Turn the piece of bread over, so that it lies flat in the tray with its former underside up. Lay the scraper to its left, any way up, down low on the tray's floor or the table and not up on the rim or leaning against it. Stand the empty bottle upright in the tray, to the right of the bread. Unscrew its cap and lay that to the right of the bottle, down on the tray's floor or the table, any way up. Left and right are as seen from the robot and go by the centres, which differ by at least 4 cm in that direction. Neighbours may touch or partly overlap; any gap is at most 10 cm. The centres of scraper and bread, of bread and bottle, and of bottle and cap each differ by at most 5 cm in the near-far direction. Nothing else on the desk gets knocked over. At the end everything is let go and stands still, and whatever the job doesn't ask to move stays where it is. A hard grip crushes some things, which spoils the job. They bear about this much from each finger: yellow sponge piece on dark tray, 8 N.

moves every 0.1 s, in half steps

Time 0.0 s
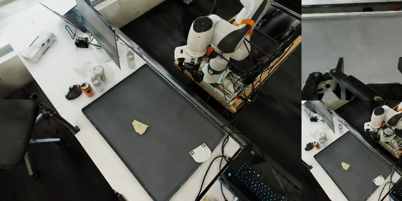C563 R552695381505600502564498423089e638611459

R490510494500492500500
R483518490500486500500
R456546472498464500500
R432572459498444500500
R406602443498424500500
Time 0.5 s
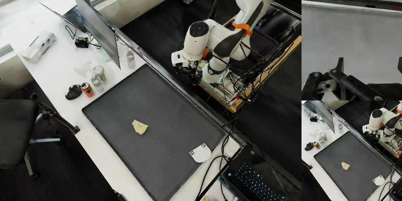C563 R547701378503600501577498436089e633609455

R389622433500410500500
R376630423502404500500
R369630419502400500500
R364630414502398500500
R361628412502396500500
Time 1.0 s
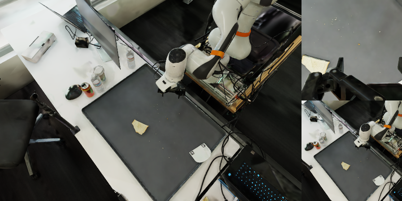C563 R528724366502600501600498491089e609606436

R361630411502396500500
R360630407500398500500
R359630405498398500500
R359632405498398500500
R358632409498398499500
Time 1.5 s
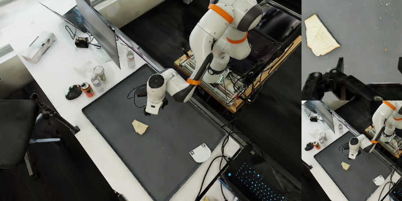C563 R507747353500600503584498554089e586617412

R358632409496400499500
R372616416496412499500
R384602421494424499500
R413570439496446499500
R435544454496464499500
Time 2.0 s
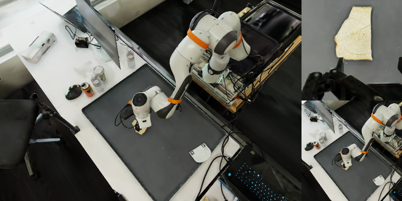C563 R489767342500600501549499587089e568634399

R457518469496478501500
R472502480498488500500
R483496488500492500500
R485494491
R488496495
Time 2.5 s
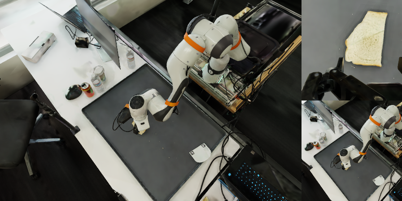C563 R486768339499600500544500590089e566638398

R491498496
R491500498
R494500499
hold
hold
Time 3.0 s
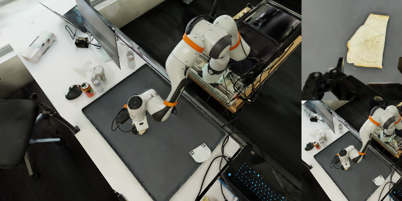C563 R484768339500600501542499591089e565639398

hold
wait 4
R506510499
R509520496
R518540491
R524558488
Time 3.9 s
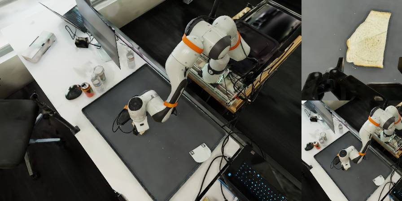C563 R486771338502600501542498591089e564640398

R519556487
R512546489
R504532493497504505500
R501522494498504507500
R498520492498504507500
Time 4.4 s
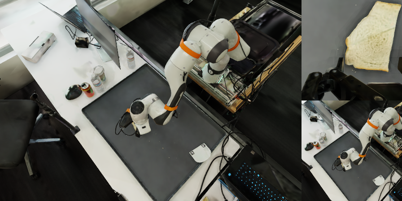C563 R489778337502600501541498591089e562644396

R499520494497504505500
R499520494499504504500
R499518494499504504500
R496514493497504505500
R494508491498504507500
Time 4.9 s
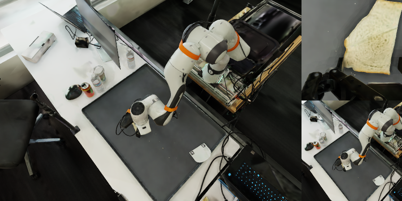C563 R489781338503600501541498591089e562645395

R494506491498504507500
R496504493497504505500
R496504493499504504500
R499504494499504504500
R499502496
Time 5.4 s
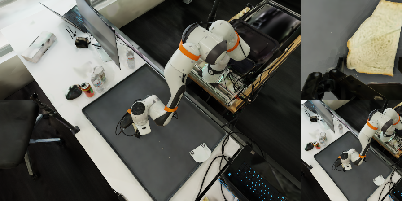C563 R488781336501600500542499591089e562645395

hold
hold
R501500506
R499500506
R501500506
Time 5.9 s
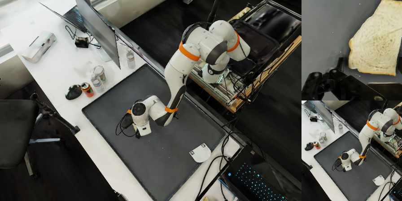C563 R488782336500600500543500591089e562645395

R501498506
R503498503
R502498501
R502496501
R500496502
R500496502
R500496502
R502496501
R502496500
R502496500500500500484
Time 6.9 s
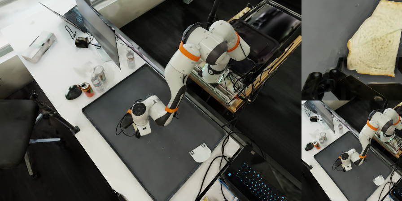C563 R488782336500600500543500591088e562645395

R502496500500500500484
R502498501500500500486
hold
hold
hold
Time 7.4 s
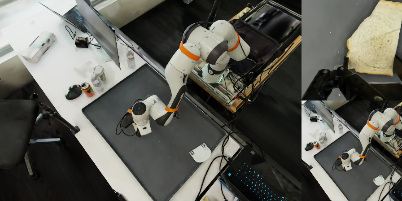C563 R489781337500600501543500591072e563644395

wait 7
R504498499
R508492500500502500500
R524482506500506500500
R540470511500510500500
R564464519500514500500
R580460526500516500500
R592464531500520500500
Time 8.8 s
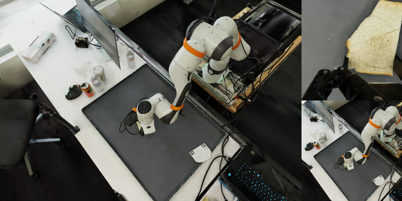C563 R496778338500600500549500587072e567639396

R597466536500520498500
R600470539500522498500
R600474539500522498500
R591468537500522500500
R584462533498520499500
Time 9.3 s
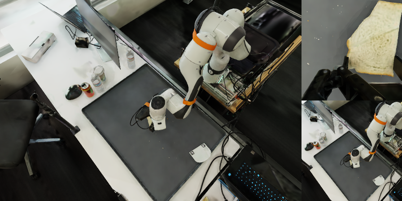C563 R513775343500600501559499581072e575629400

R559438523492514494500
R534416514486510487500
R518398508477506473500
R514390505467500459500
R511400503455498441500
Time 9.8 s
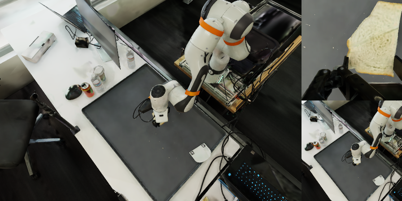C563 R520762345512599491565499576072e579621408

R508414498444496431500
R503454487440494430500
R499490478438494433500
R497516470448494449500
R493530463459494461500
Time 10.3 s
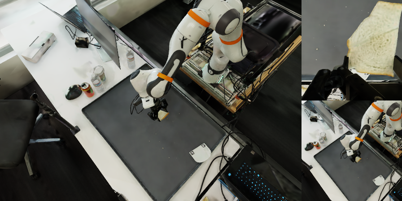C563 R522754348545582465565497576072e571623417

R492522461471494476500
R492506459478496485500
R491490463484496492500
R490480469484496496500
R489478474486496495500
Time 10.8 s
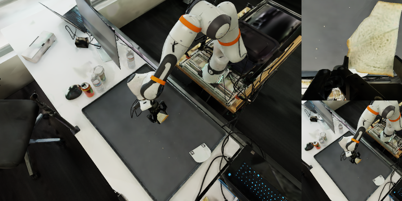C563 R522759346552575460564497577072e564629416

R490480478486496495500
R490486484489498497500
R493496489493498498500
R497502495
R501504498
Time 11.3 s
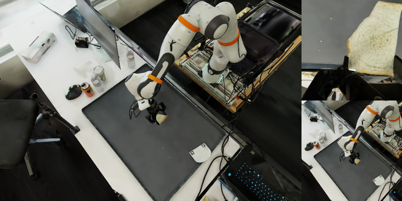C563 R521757344554572457563500578072e563630417

R503504497
hold
hold
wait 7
R500498500497502495500
R502498500492502492500
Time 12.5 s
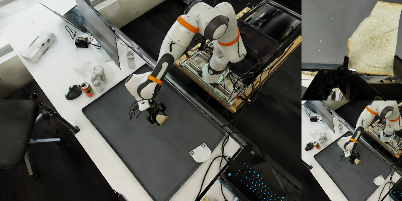C563 R521757343555571456563500578072e561631417

R503496497480502476500
R503496497468500462500
R498502499465500457500
R491512496463500458500
R490518492469500464500
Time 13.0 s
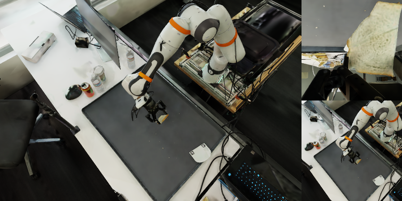C563 R523755344567551446563498577072e555637420

R492518485472500470500
R494516483475498475500
R496512483478498479500
R494508485484498483500
R493506489486500487500
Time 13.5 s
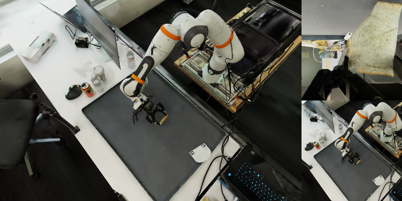C563 R523758343573535441563498577072e547648422

R494502491490500492500
R494500493493500496500
R497500495495498497500
R497500497
hold
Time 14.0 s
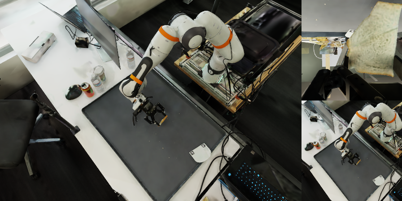C563 R522757342574532440563499578073e545650423

R498504500
R500504502
R500504502
hold
hold
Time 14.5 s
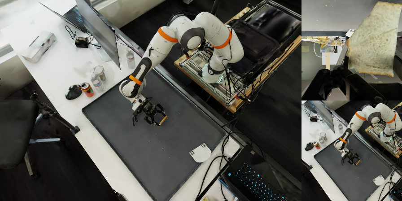C563 R522758342574531440563500578073e544652423

hold
hold
R503500503
R503500503
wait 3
R500508500
R500516498
R500516498
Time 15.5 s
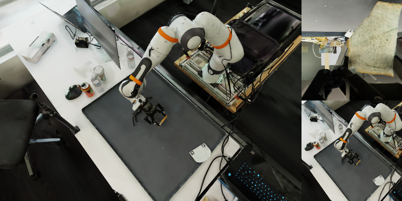C563 R522758342574531441563499578073e544652423

R499516496
R494514499
R490512500
R480510509
R471510515
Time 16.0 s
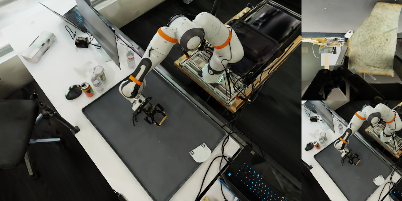C563 R522759343574531441562500578073e544653423

R461508526
R454508532
R451508537503502503500
R449508535508502506500
R449512537514502513500
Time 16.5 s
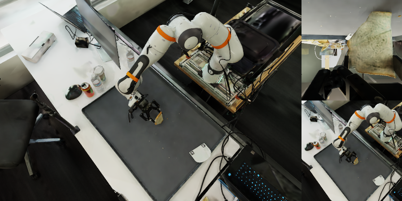C563 R514759349573534441563501578073e543654425

R447512538516500517500
R444520540522502521500e507486504
R440526541525502525500
R438534540528504528500
R440538539528504528500
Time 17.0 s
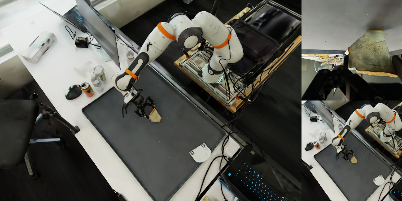C563 R505764357568550446562501579073e543653426

R445548538528504528500
R451556535528504528500
R459560526527504526500
R468560520525504525500
R481548513521504520500
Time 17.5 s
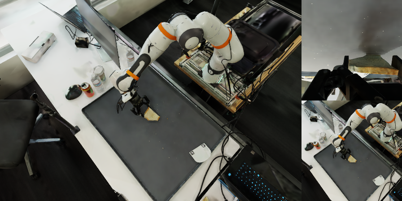C563 R496773362559566453562501579073e544652425

R488540511518504514500
R496526507513504509500
R498516507510504506500
R499510506507506504516
R499508506507506504516
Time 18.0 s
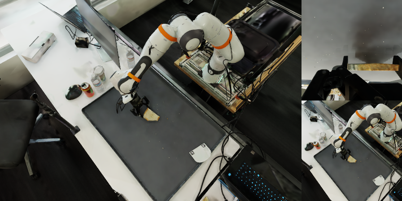C563 R495776363556570455561501579079e544652423

R499508504507506502514
R501506504507504502505
R502504501507504502500
hold
R504498499
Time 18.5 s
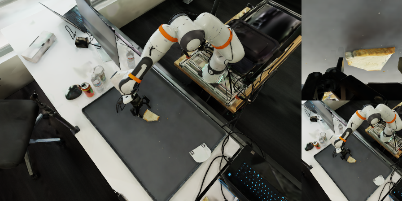C563 R495777364554572457563499578089e545652422

R502496500
hold
hold
hold
R487502507
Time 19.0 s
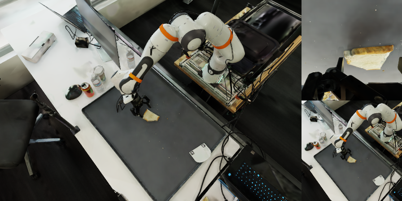C563 R495776364554573457563499578089e545651422

R475500516
R461492526
R450484533
R454464530
R459450526495496497500
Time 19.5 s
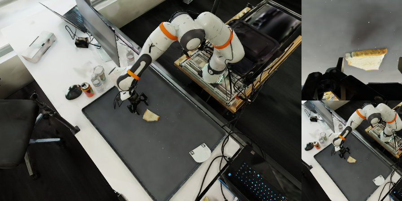C563 R489774369552574456565500576089e545651423

R473460517497496495500
R486472510497494497500
R494486508499494496500
R499494506499494496500
R499498506499494496500
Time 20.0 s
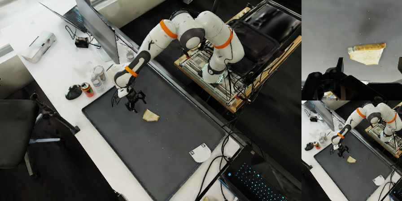C563 R487770370552573456565501576089e545650424

R499498506499494496500
R497498505
R495500503
R494504499
R495506497
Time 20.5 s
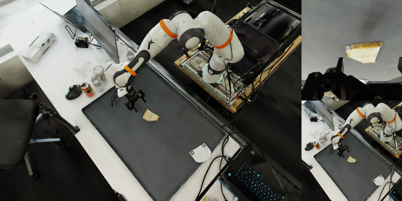C563 R487769371554572457563500578089e545651425

R499506496
R501504496
hold
hold
hold
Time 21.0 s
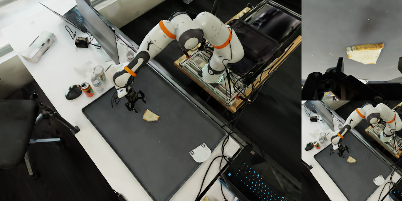C563 R487770370554572456563500578089e544651425

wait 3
R500488502
R500480502
R507456496504502499500
R514434490
R537432466511502495500
R562440444517502494500
R598464414528502489500
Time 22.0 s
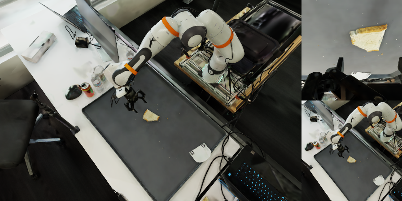C563 R489760365556572458564495576089e547647423

R628486391535502485500
R643500377539502484500
R644508374542504486500
R639510377543506490500
R632510381543508490500
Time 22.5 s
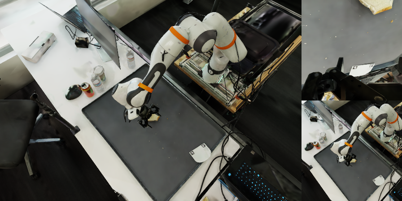C563 R514759339565572475562469572089e554644409

R628508384543508490500
R624508383541508490500
R621512380541508490460
R618514376540506488460
R617516373540506486460
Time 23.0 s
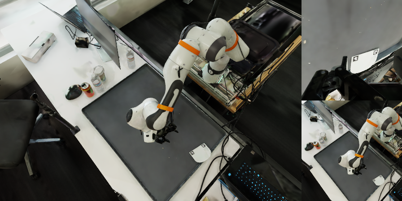C563 R540759316571570490561447559072e561647396

R614518369541506484460
R612524368539506484463
R607530367539506484472
R591540383534504486481
R576548397528504489490
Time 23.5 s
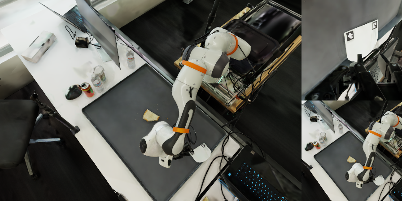C563 R562761294577563504556429542031e565661381

R544548427518504491500
R521542452511502495500
R503528470505502497500
R497514480
R498504484
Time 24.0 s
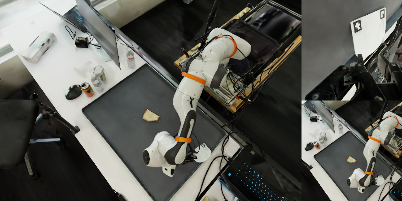C563 R566767288579561507555424536031e566674376

R501502487
R503502489
R506504490
R506506492
R507506494
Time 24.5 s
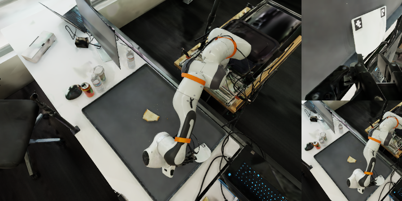C563 R566767287579560508554424536031e566675375

R505504495
hold
hold
R496498501
R497498503
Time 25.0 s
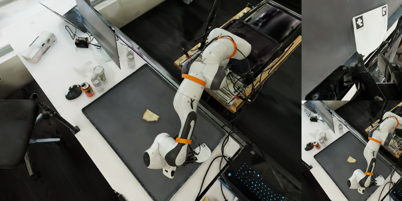C563 R567767286579561508555424536031e567676375

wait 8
R502502501
R502508501
R504520499
R508534498502500501500
R507542496
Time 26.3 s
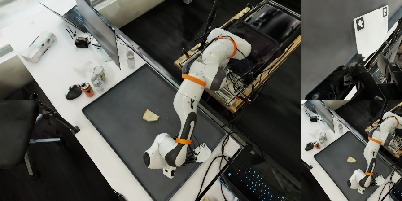C563 R567768287579560508554424535031e567677375

R507548494
R504544491
R499538488
R499528488
R499520488
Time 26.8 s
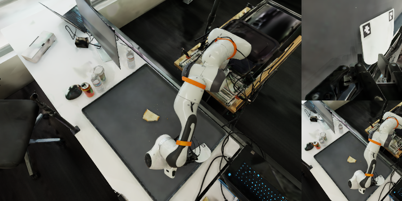C563 R569773288580560510554423534031e568680374

R501514487
R503512489
R511512493
R518512498
R523510501
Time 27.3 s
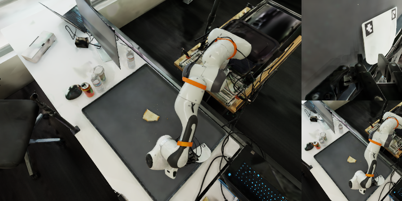C563 R571775287579560510554423534031e568679373

R524506504
R519500503
R517500504
R511500503
R507500502
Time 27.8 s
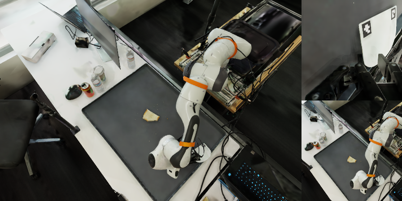C563 R573775287579560510554423533031e569677373

R504500501
hold
hold
hold
hold
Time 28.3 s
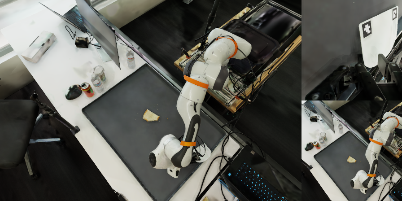C563 R574775287578561509555424535031e569674374

hold
hold
hold
hold
hold
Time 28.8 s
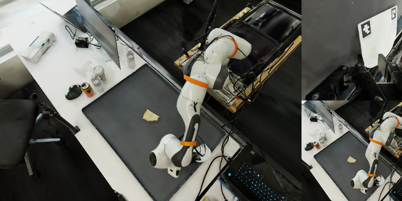C563 R574775288579561508555424535031e569674374

hold
hold
hold
hold
R500502500500500500470
R500502500500500500470
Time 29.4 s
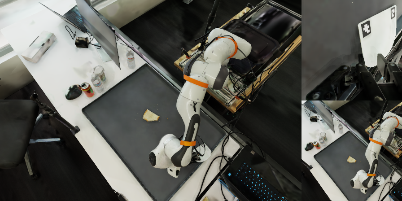C563 R574775288579561508555424535024e569674374

R500502500500500500472
R500502500500500500482
R500502500500500500489
R500502500500498500489
R500502500500498500489
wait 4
R502494501
R504484501
R505462505
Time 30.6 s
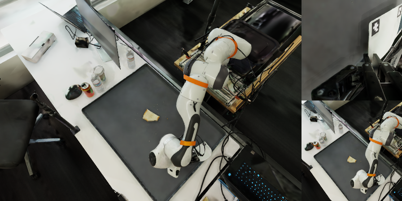C563 R574775287579561508555424535012e568674374

R508438508
R508412523
R505394538502502501491
R501392547504502501492
R497396554504504499494
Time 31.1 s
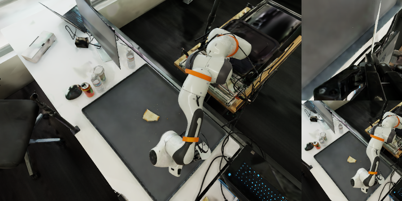C563 R574762289578562509555425537004e569664376

R499422548
R503450538504504499500
R510470531
R513482521
R511486518
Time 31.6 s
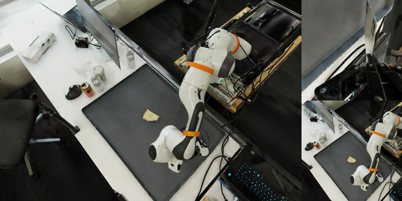C563 R573755293578562509555425536002e569657379

R508486515
R507484511
R504484509
R501488506
R499494502
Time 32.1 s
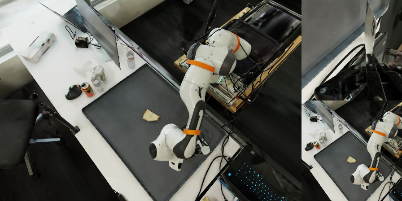C563 R574753295579561509554424535002e570654381

hold
R498506499
R499508496
R499506496
R499504496
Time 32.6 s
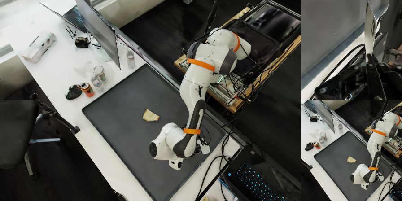C563 R574753295579561509555424535002e570653381

R499502496
R499502496
R499502496
R499502496
R499502496
R486504503502504500499
R476506510502508500499
R440510531508520498499
R411512549512528499499
R378516573516540498499
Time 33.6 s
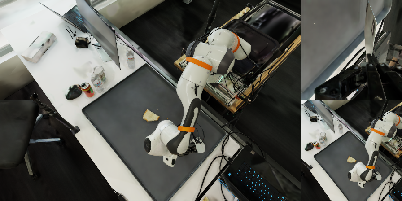C563 R565755298579562504558424528002e567653383

R356516587520548497499
R348516595522554497499
R349512597522554497499
R356512593522554497499
R363512587522552499499
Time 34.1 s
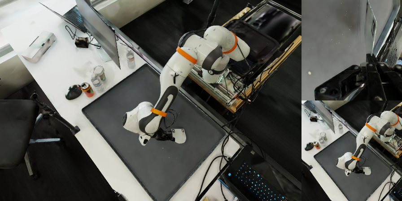C563 R534759316577562485562422500002e558653393

R388510571520544497499
R409510555518536498499
R444512532514524497499
R470518511510516498499
R484530500506508499499
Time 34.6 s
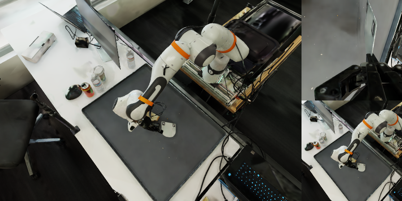C563 R520760326574563476560422483002e554653399

R486542495506504499499
R481550498503502497519
R475556500503502497519
R474562502503502497517
R472564503501502498508
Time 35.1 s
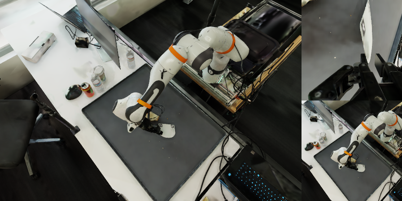C563 R518768327574563475560422480021e551659398

R470554503
R468544504
R463528507
R459516508
R462486511
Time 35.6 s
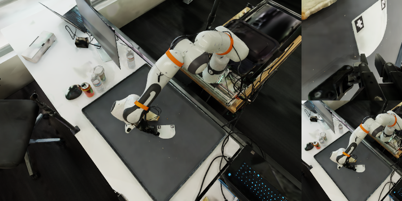C563 R513775327573563474560423480021e549666398

R468462514
R477454514
R484456512503496497500
R493468512505496497500
R499480513507496496500
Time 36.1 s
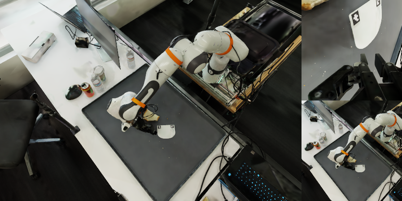C563 R508769327573563473560422482021e548667399

R503488514507498496500
R504492516507498496500
R504494516507498496500
R504494516507498496500
R501494514505498497500
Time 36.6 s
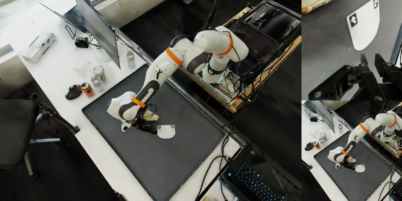C563 R509768328574563475560422480021e548667399

R500494508
R499496504
hold
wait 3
R501492498
R501482498
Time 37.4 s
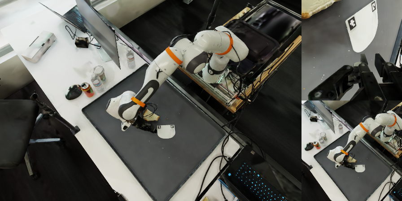C563 R509767329574563476559422480021e548665400

R498456515503504503540
R496430534506508507540
R494400586516522517537
R494380633525534527528
R496370686534548537520
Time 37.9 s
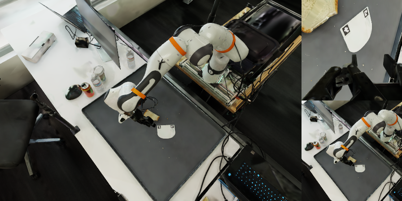C563 R503755338567570475563429468053e553651404

R505364721540556544512
R520366742544562547500
R537374750544564547500
R546398746544564547500
R543412735541562550500
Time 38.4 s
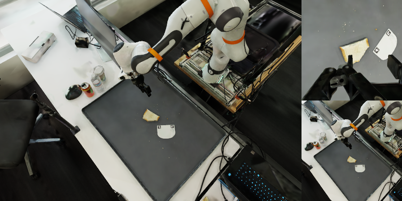C563 R496730383534592482559464428061e578618422

R534442724539560550500
R526464714537558549500
R505488696528548540500
R483502681520538532500
R449510661512524522500
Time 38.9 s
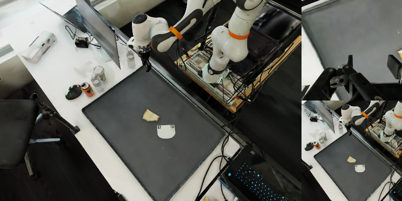C563 R494722420506600498539496408061e599607438

R421514649505514513500
R398516638502506508500
R379518635
R368520627
R367522623
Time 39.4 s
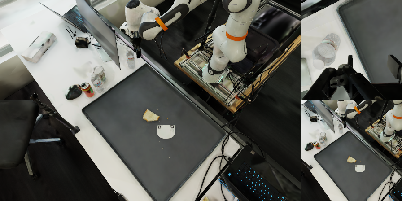C563 R477721450499600501531501405061e589610438

R389522601498494499500
R406520581497494497500
R438516548497494497500
R461510524497494497500
R477508508498494499500
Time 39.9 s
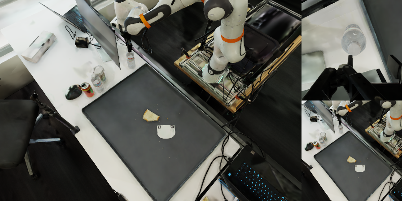C563 R463723463500600502531502405061e574617437

R487504499496494499500
R496504499496494499500
R498504499496494499500
R498506499496494499500
R498506500
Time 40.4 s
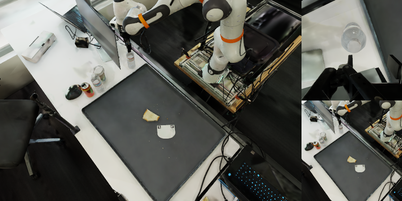C563 R463723463501600501533501406061e573618436

R499506502
R499504502
hold
hold
hold
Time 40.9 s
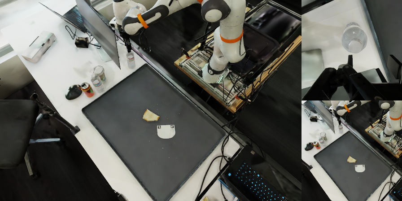C563 R462724463501600500534500406061e572619436

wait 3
R501504506
R503510512
R502524526
R503536538
R501542537
R498540533
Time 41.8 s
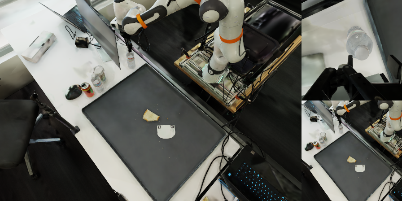C563 R463727467502600500534499406061e571619437

R495540522
R493538512
R493534506501500506500
R495532503499500506500
R497524503499500506500
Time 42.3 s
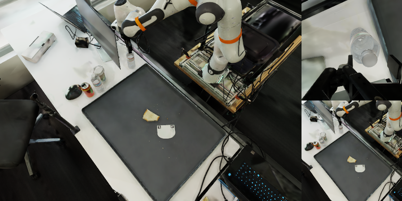C563 R463733469503600500534499406061e568622437

R499518502
R499512502
R499508502
R499506502
R500506502
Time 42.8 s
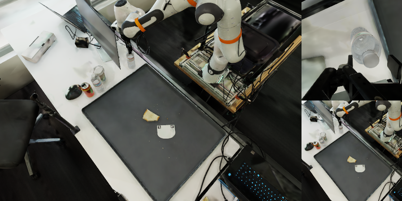C563 R462734470502600500534499406061e567622437

R502506501
R504504499
R503500497
R503496495
R503492495
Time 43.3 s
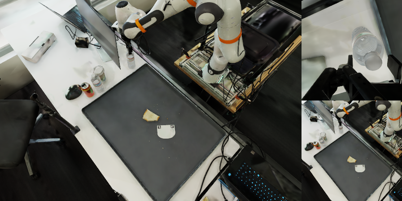C563 R462736470500600500534500406061e567622437

R503492497
R504494499
hold
hold
hold
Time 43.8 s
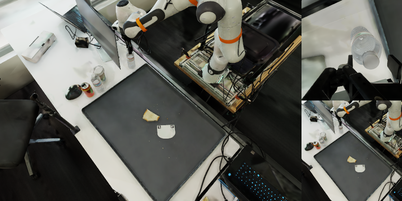C563 R463735469500600499534499406061e568621437

hold
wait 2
R498502500502500500460
R498502500502500500460
R498502500502500500460
R498502500502500500460
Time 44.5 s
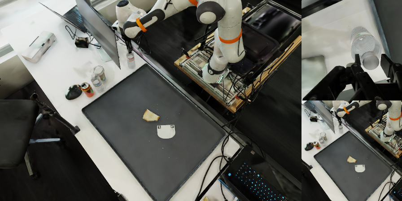C563 R463735469500600499534499406035e568621437

R498502500502500500461
R499502502502500500470
R499502502502500500474
R499502502502500500474
R499502502502500500474
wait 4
R498488500
R498476500
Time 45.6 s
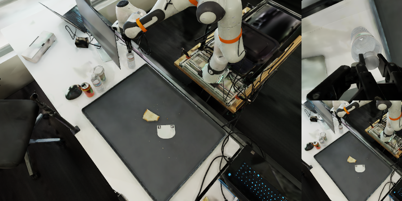C563 R463735470500600500534500406027e569621437

R498446500
R498416499
R510410489
R523414478
R550440453495504497490
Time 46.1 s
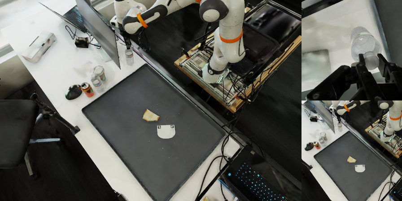C563 R462726469499600502535502406027e571619438

R572462431497504497490
R598480406497504497490
R616488387
R621488373
R620488368494502501490
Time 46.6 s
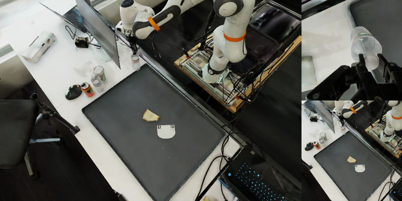C563 R473723455502600503534502406027e583613437

R601486350493502504490
R581486334495502503490
R548488311495502503490
R524490294
R503494285
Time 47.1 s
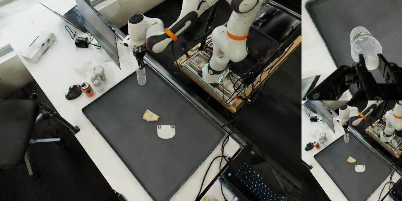C563 R485722418501600500535500406027e594609435

R488496285
R474504309
R461512332
R459532382
R461546423499504496490
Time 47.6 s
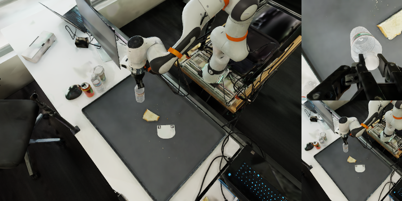C563 R483724386499600501535501406027e588612426

R470550460497504497490
R477546481497506497490
R487528489495506497490
R492510492496504499490
R492498492
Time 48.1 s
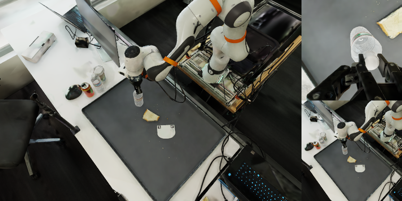C563 R481732383500600502535502406027e582615421

R494492493
R494492493
R496492493
R497492495
R498496499
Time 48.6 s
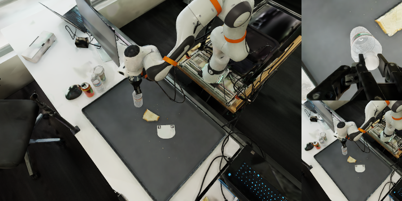C563 R480731382499600500534500406027e582615421

hold
hold
hold
hold
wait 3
R502502500
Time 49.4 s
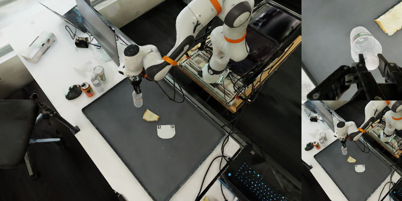C563 R480731382500600500533500406027e582615421

R502506500
R500514500
R500522500
R500530498
R498532499
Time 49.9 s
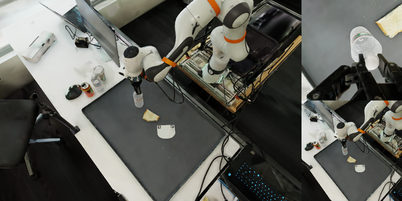C563 R481734382501600500533500406027e581616421

R495528497
R493522498
R495520497499490502490
R495520497499482502490
R495520497499456502490
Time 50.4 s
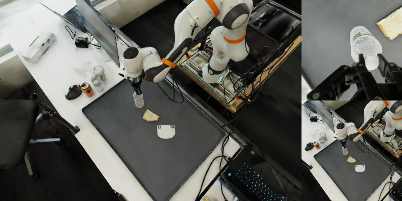C563 R480734382502600500538500408027e580616420

R495520497499434502490
R495520497499410502490
R495520497499394502490
R497520497499384502490
R498520499499380502490
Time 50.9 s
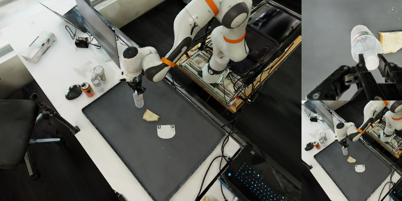C563 R480734382501600500583499445027e580616421

R498520499500378502490
R498520499500376502490
R500520500502380501490
R500520500502384501490
R500522500502406501490
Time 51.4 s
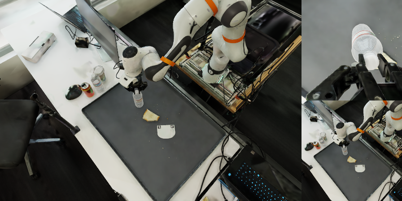C563 R480734382501600499599500515027e579616423

R500522500502424501490
R500520500502452501490
R502520500504470501490
R502520500504484501490
R503518497504490499490
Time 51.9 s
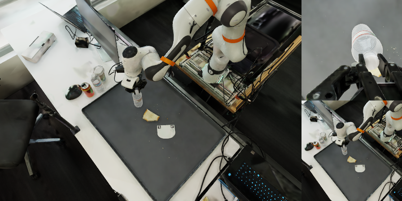C563 R479734382500600499592500539027e579616423

R503510497502494500490
R501504498
R502492500
R502480500
R500470500
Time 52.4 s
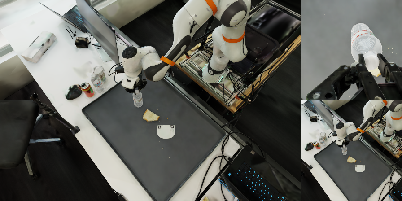C563 R480734382501600499591499541027e579616423

R498458500
R498456500
R500456502
R503464503
R505470503
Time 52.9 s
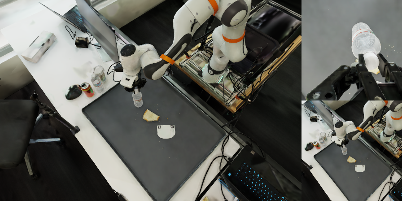C563 R479730382502600500591499541027e579616424

R505478503
R505480503
R505482503
R505482505
R505482505
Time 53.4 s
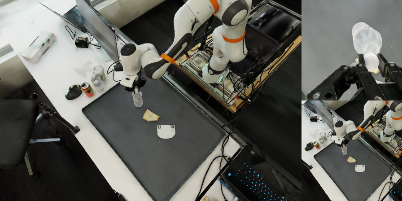C563 R479729382501600500591499541027e580616424

R505486505
R505494503
R505500503
R504506501
R504506501
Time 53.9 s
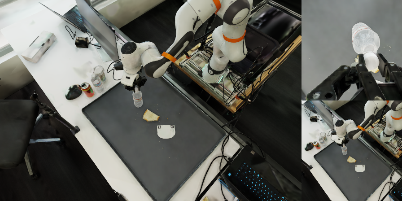C563 R480727382501600500591499542027e581615424

R502504500
hold
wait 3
R489500507
R483500514
R462502540
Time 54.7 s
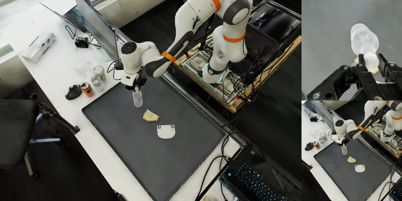C563 R480727383501600500591499541027e581615425

R441502560
R421502579
R404502587
R413522573
R426540553
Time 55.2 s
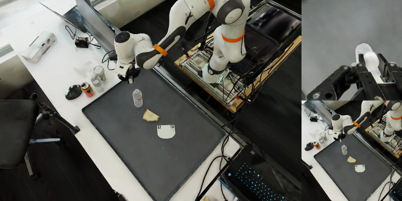C563 R469727399499600500592501540027e577617427

R450582524
R466616502
R473656490
R477682489
R483692490
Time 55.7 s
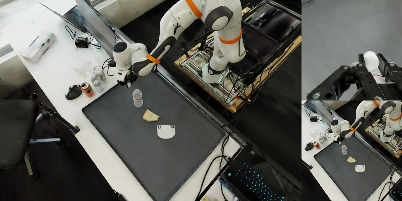C563 R465748402500600501591499540027e567624426

R485692489
R487660489
R485628489
R483584488
R478550487
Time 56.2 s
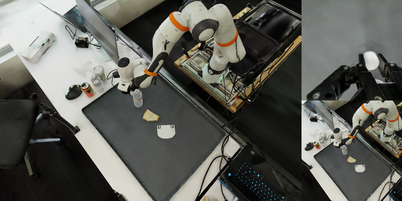C563 R466774402501600501591498541027e556635423

R476532487
R478528487
R481526488
R481528490
R481524490
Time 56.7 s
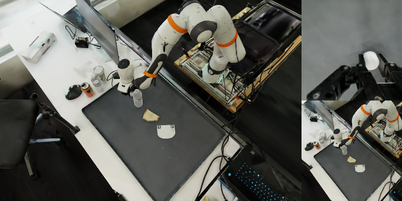C563 R466776402501600501591499541027e555637422

R481522490
R481518490498498500524
R483516490498498500524
R483516490498498500524
R484516492498498500516
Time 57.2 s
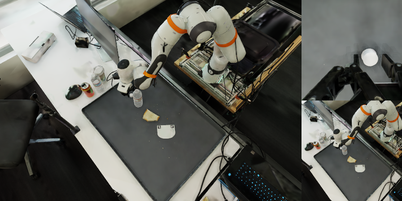C563 R465777401501600501591499541047e554637422

R486516493498498500507
R488512495
R494508499
R496502501
R499498502
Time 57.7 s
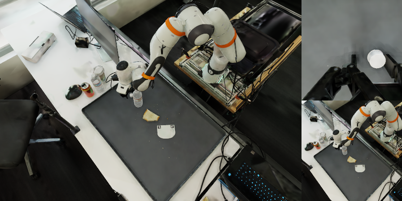C563 R464779400501600500591499542050e552640421

R501496504
R503496503
R503496503
R504496501
R504496501
R504496499
R504496499
R504496499
R504496501
R504496501
R504496501
R504498501
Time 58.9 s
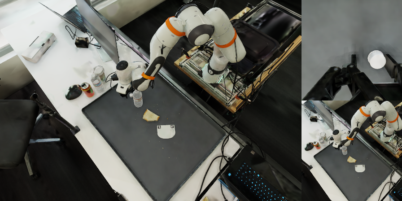C563 R463779400500600500591500541050e552640421

R504498501
R506500501
R504500501
hold
hold
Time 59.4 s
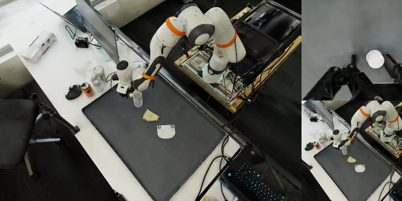C563 R464778401501600500591499541050e553639421

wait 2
R500486500
R498472500
R497432503
R498396507
R500354510
R503324514
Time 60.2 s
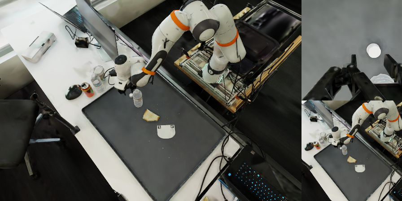C563 R461764400499600499591501541050e558633423

R506310515
R506306515
R504316516
R500328516
R496364516505498497500
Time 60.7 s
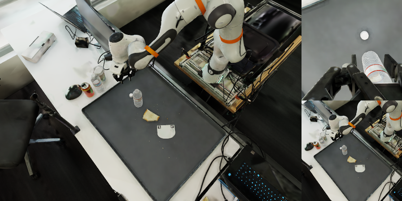C563 R462729401499600498591502541050e571620427

R494396516505498497500
R491442515507498496500
R491474515507498496500
R491496513507500496500
R491502513507500496500
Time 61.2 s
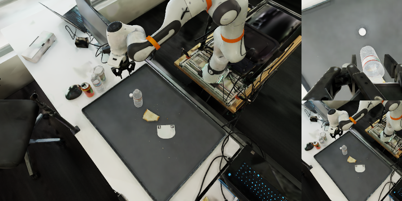C563 R462718402499600497591502541050e575618428

R489502513508500498500
R489502513508500498500
R488502509506500499500
R489502505
R490502500
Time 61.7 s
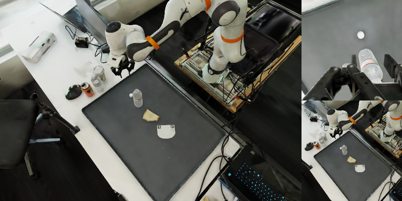C563 R462718404500600500591500542050e574618428

R493502498
R497502497
hold
hold
hold
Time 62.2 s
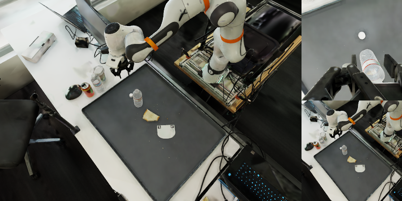C563 R461719403500600500591500542050e573619427

hold
hold
hold
hold
hold
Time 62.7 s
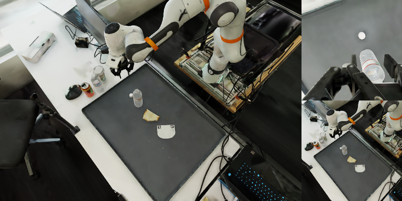C563 R461719403500600500591500541050e573619427

hold
hold
hold
hold
hold
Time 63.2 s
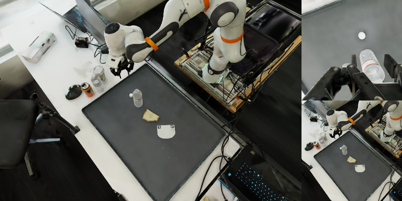C563 R461719403500600500591500541050e573619427

hold
hold
hold
hold
hold
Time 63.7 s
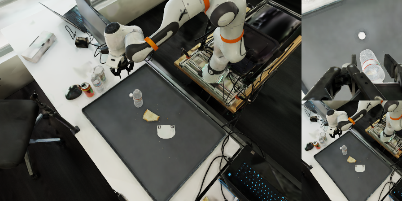C563 R461719403500600500591500541050e573619427

done
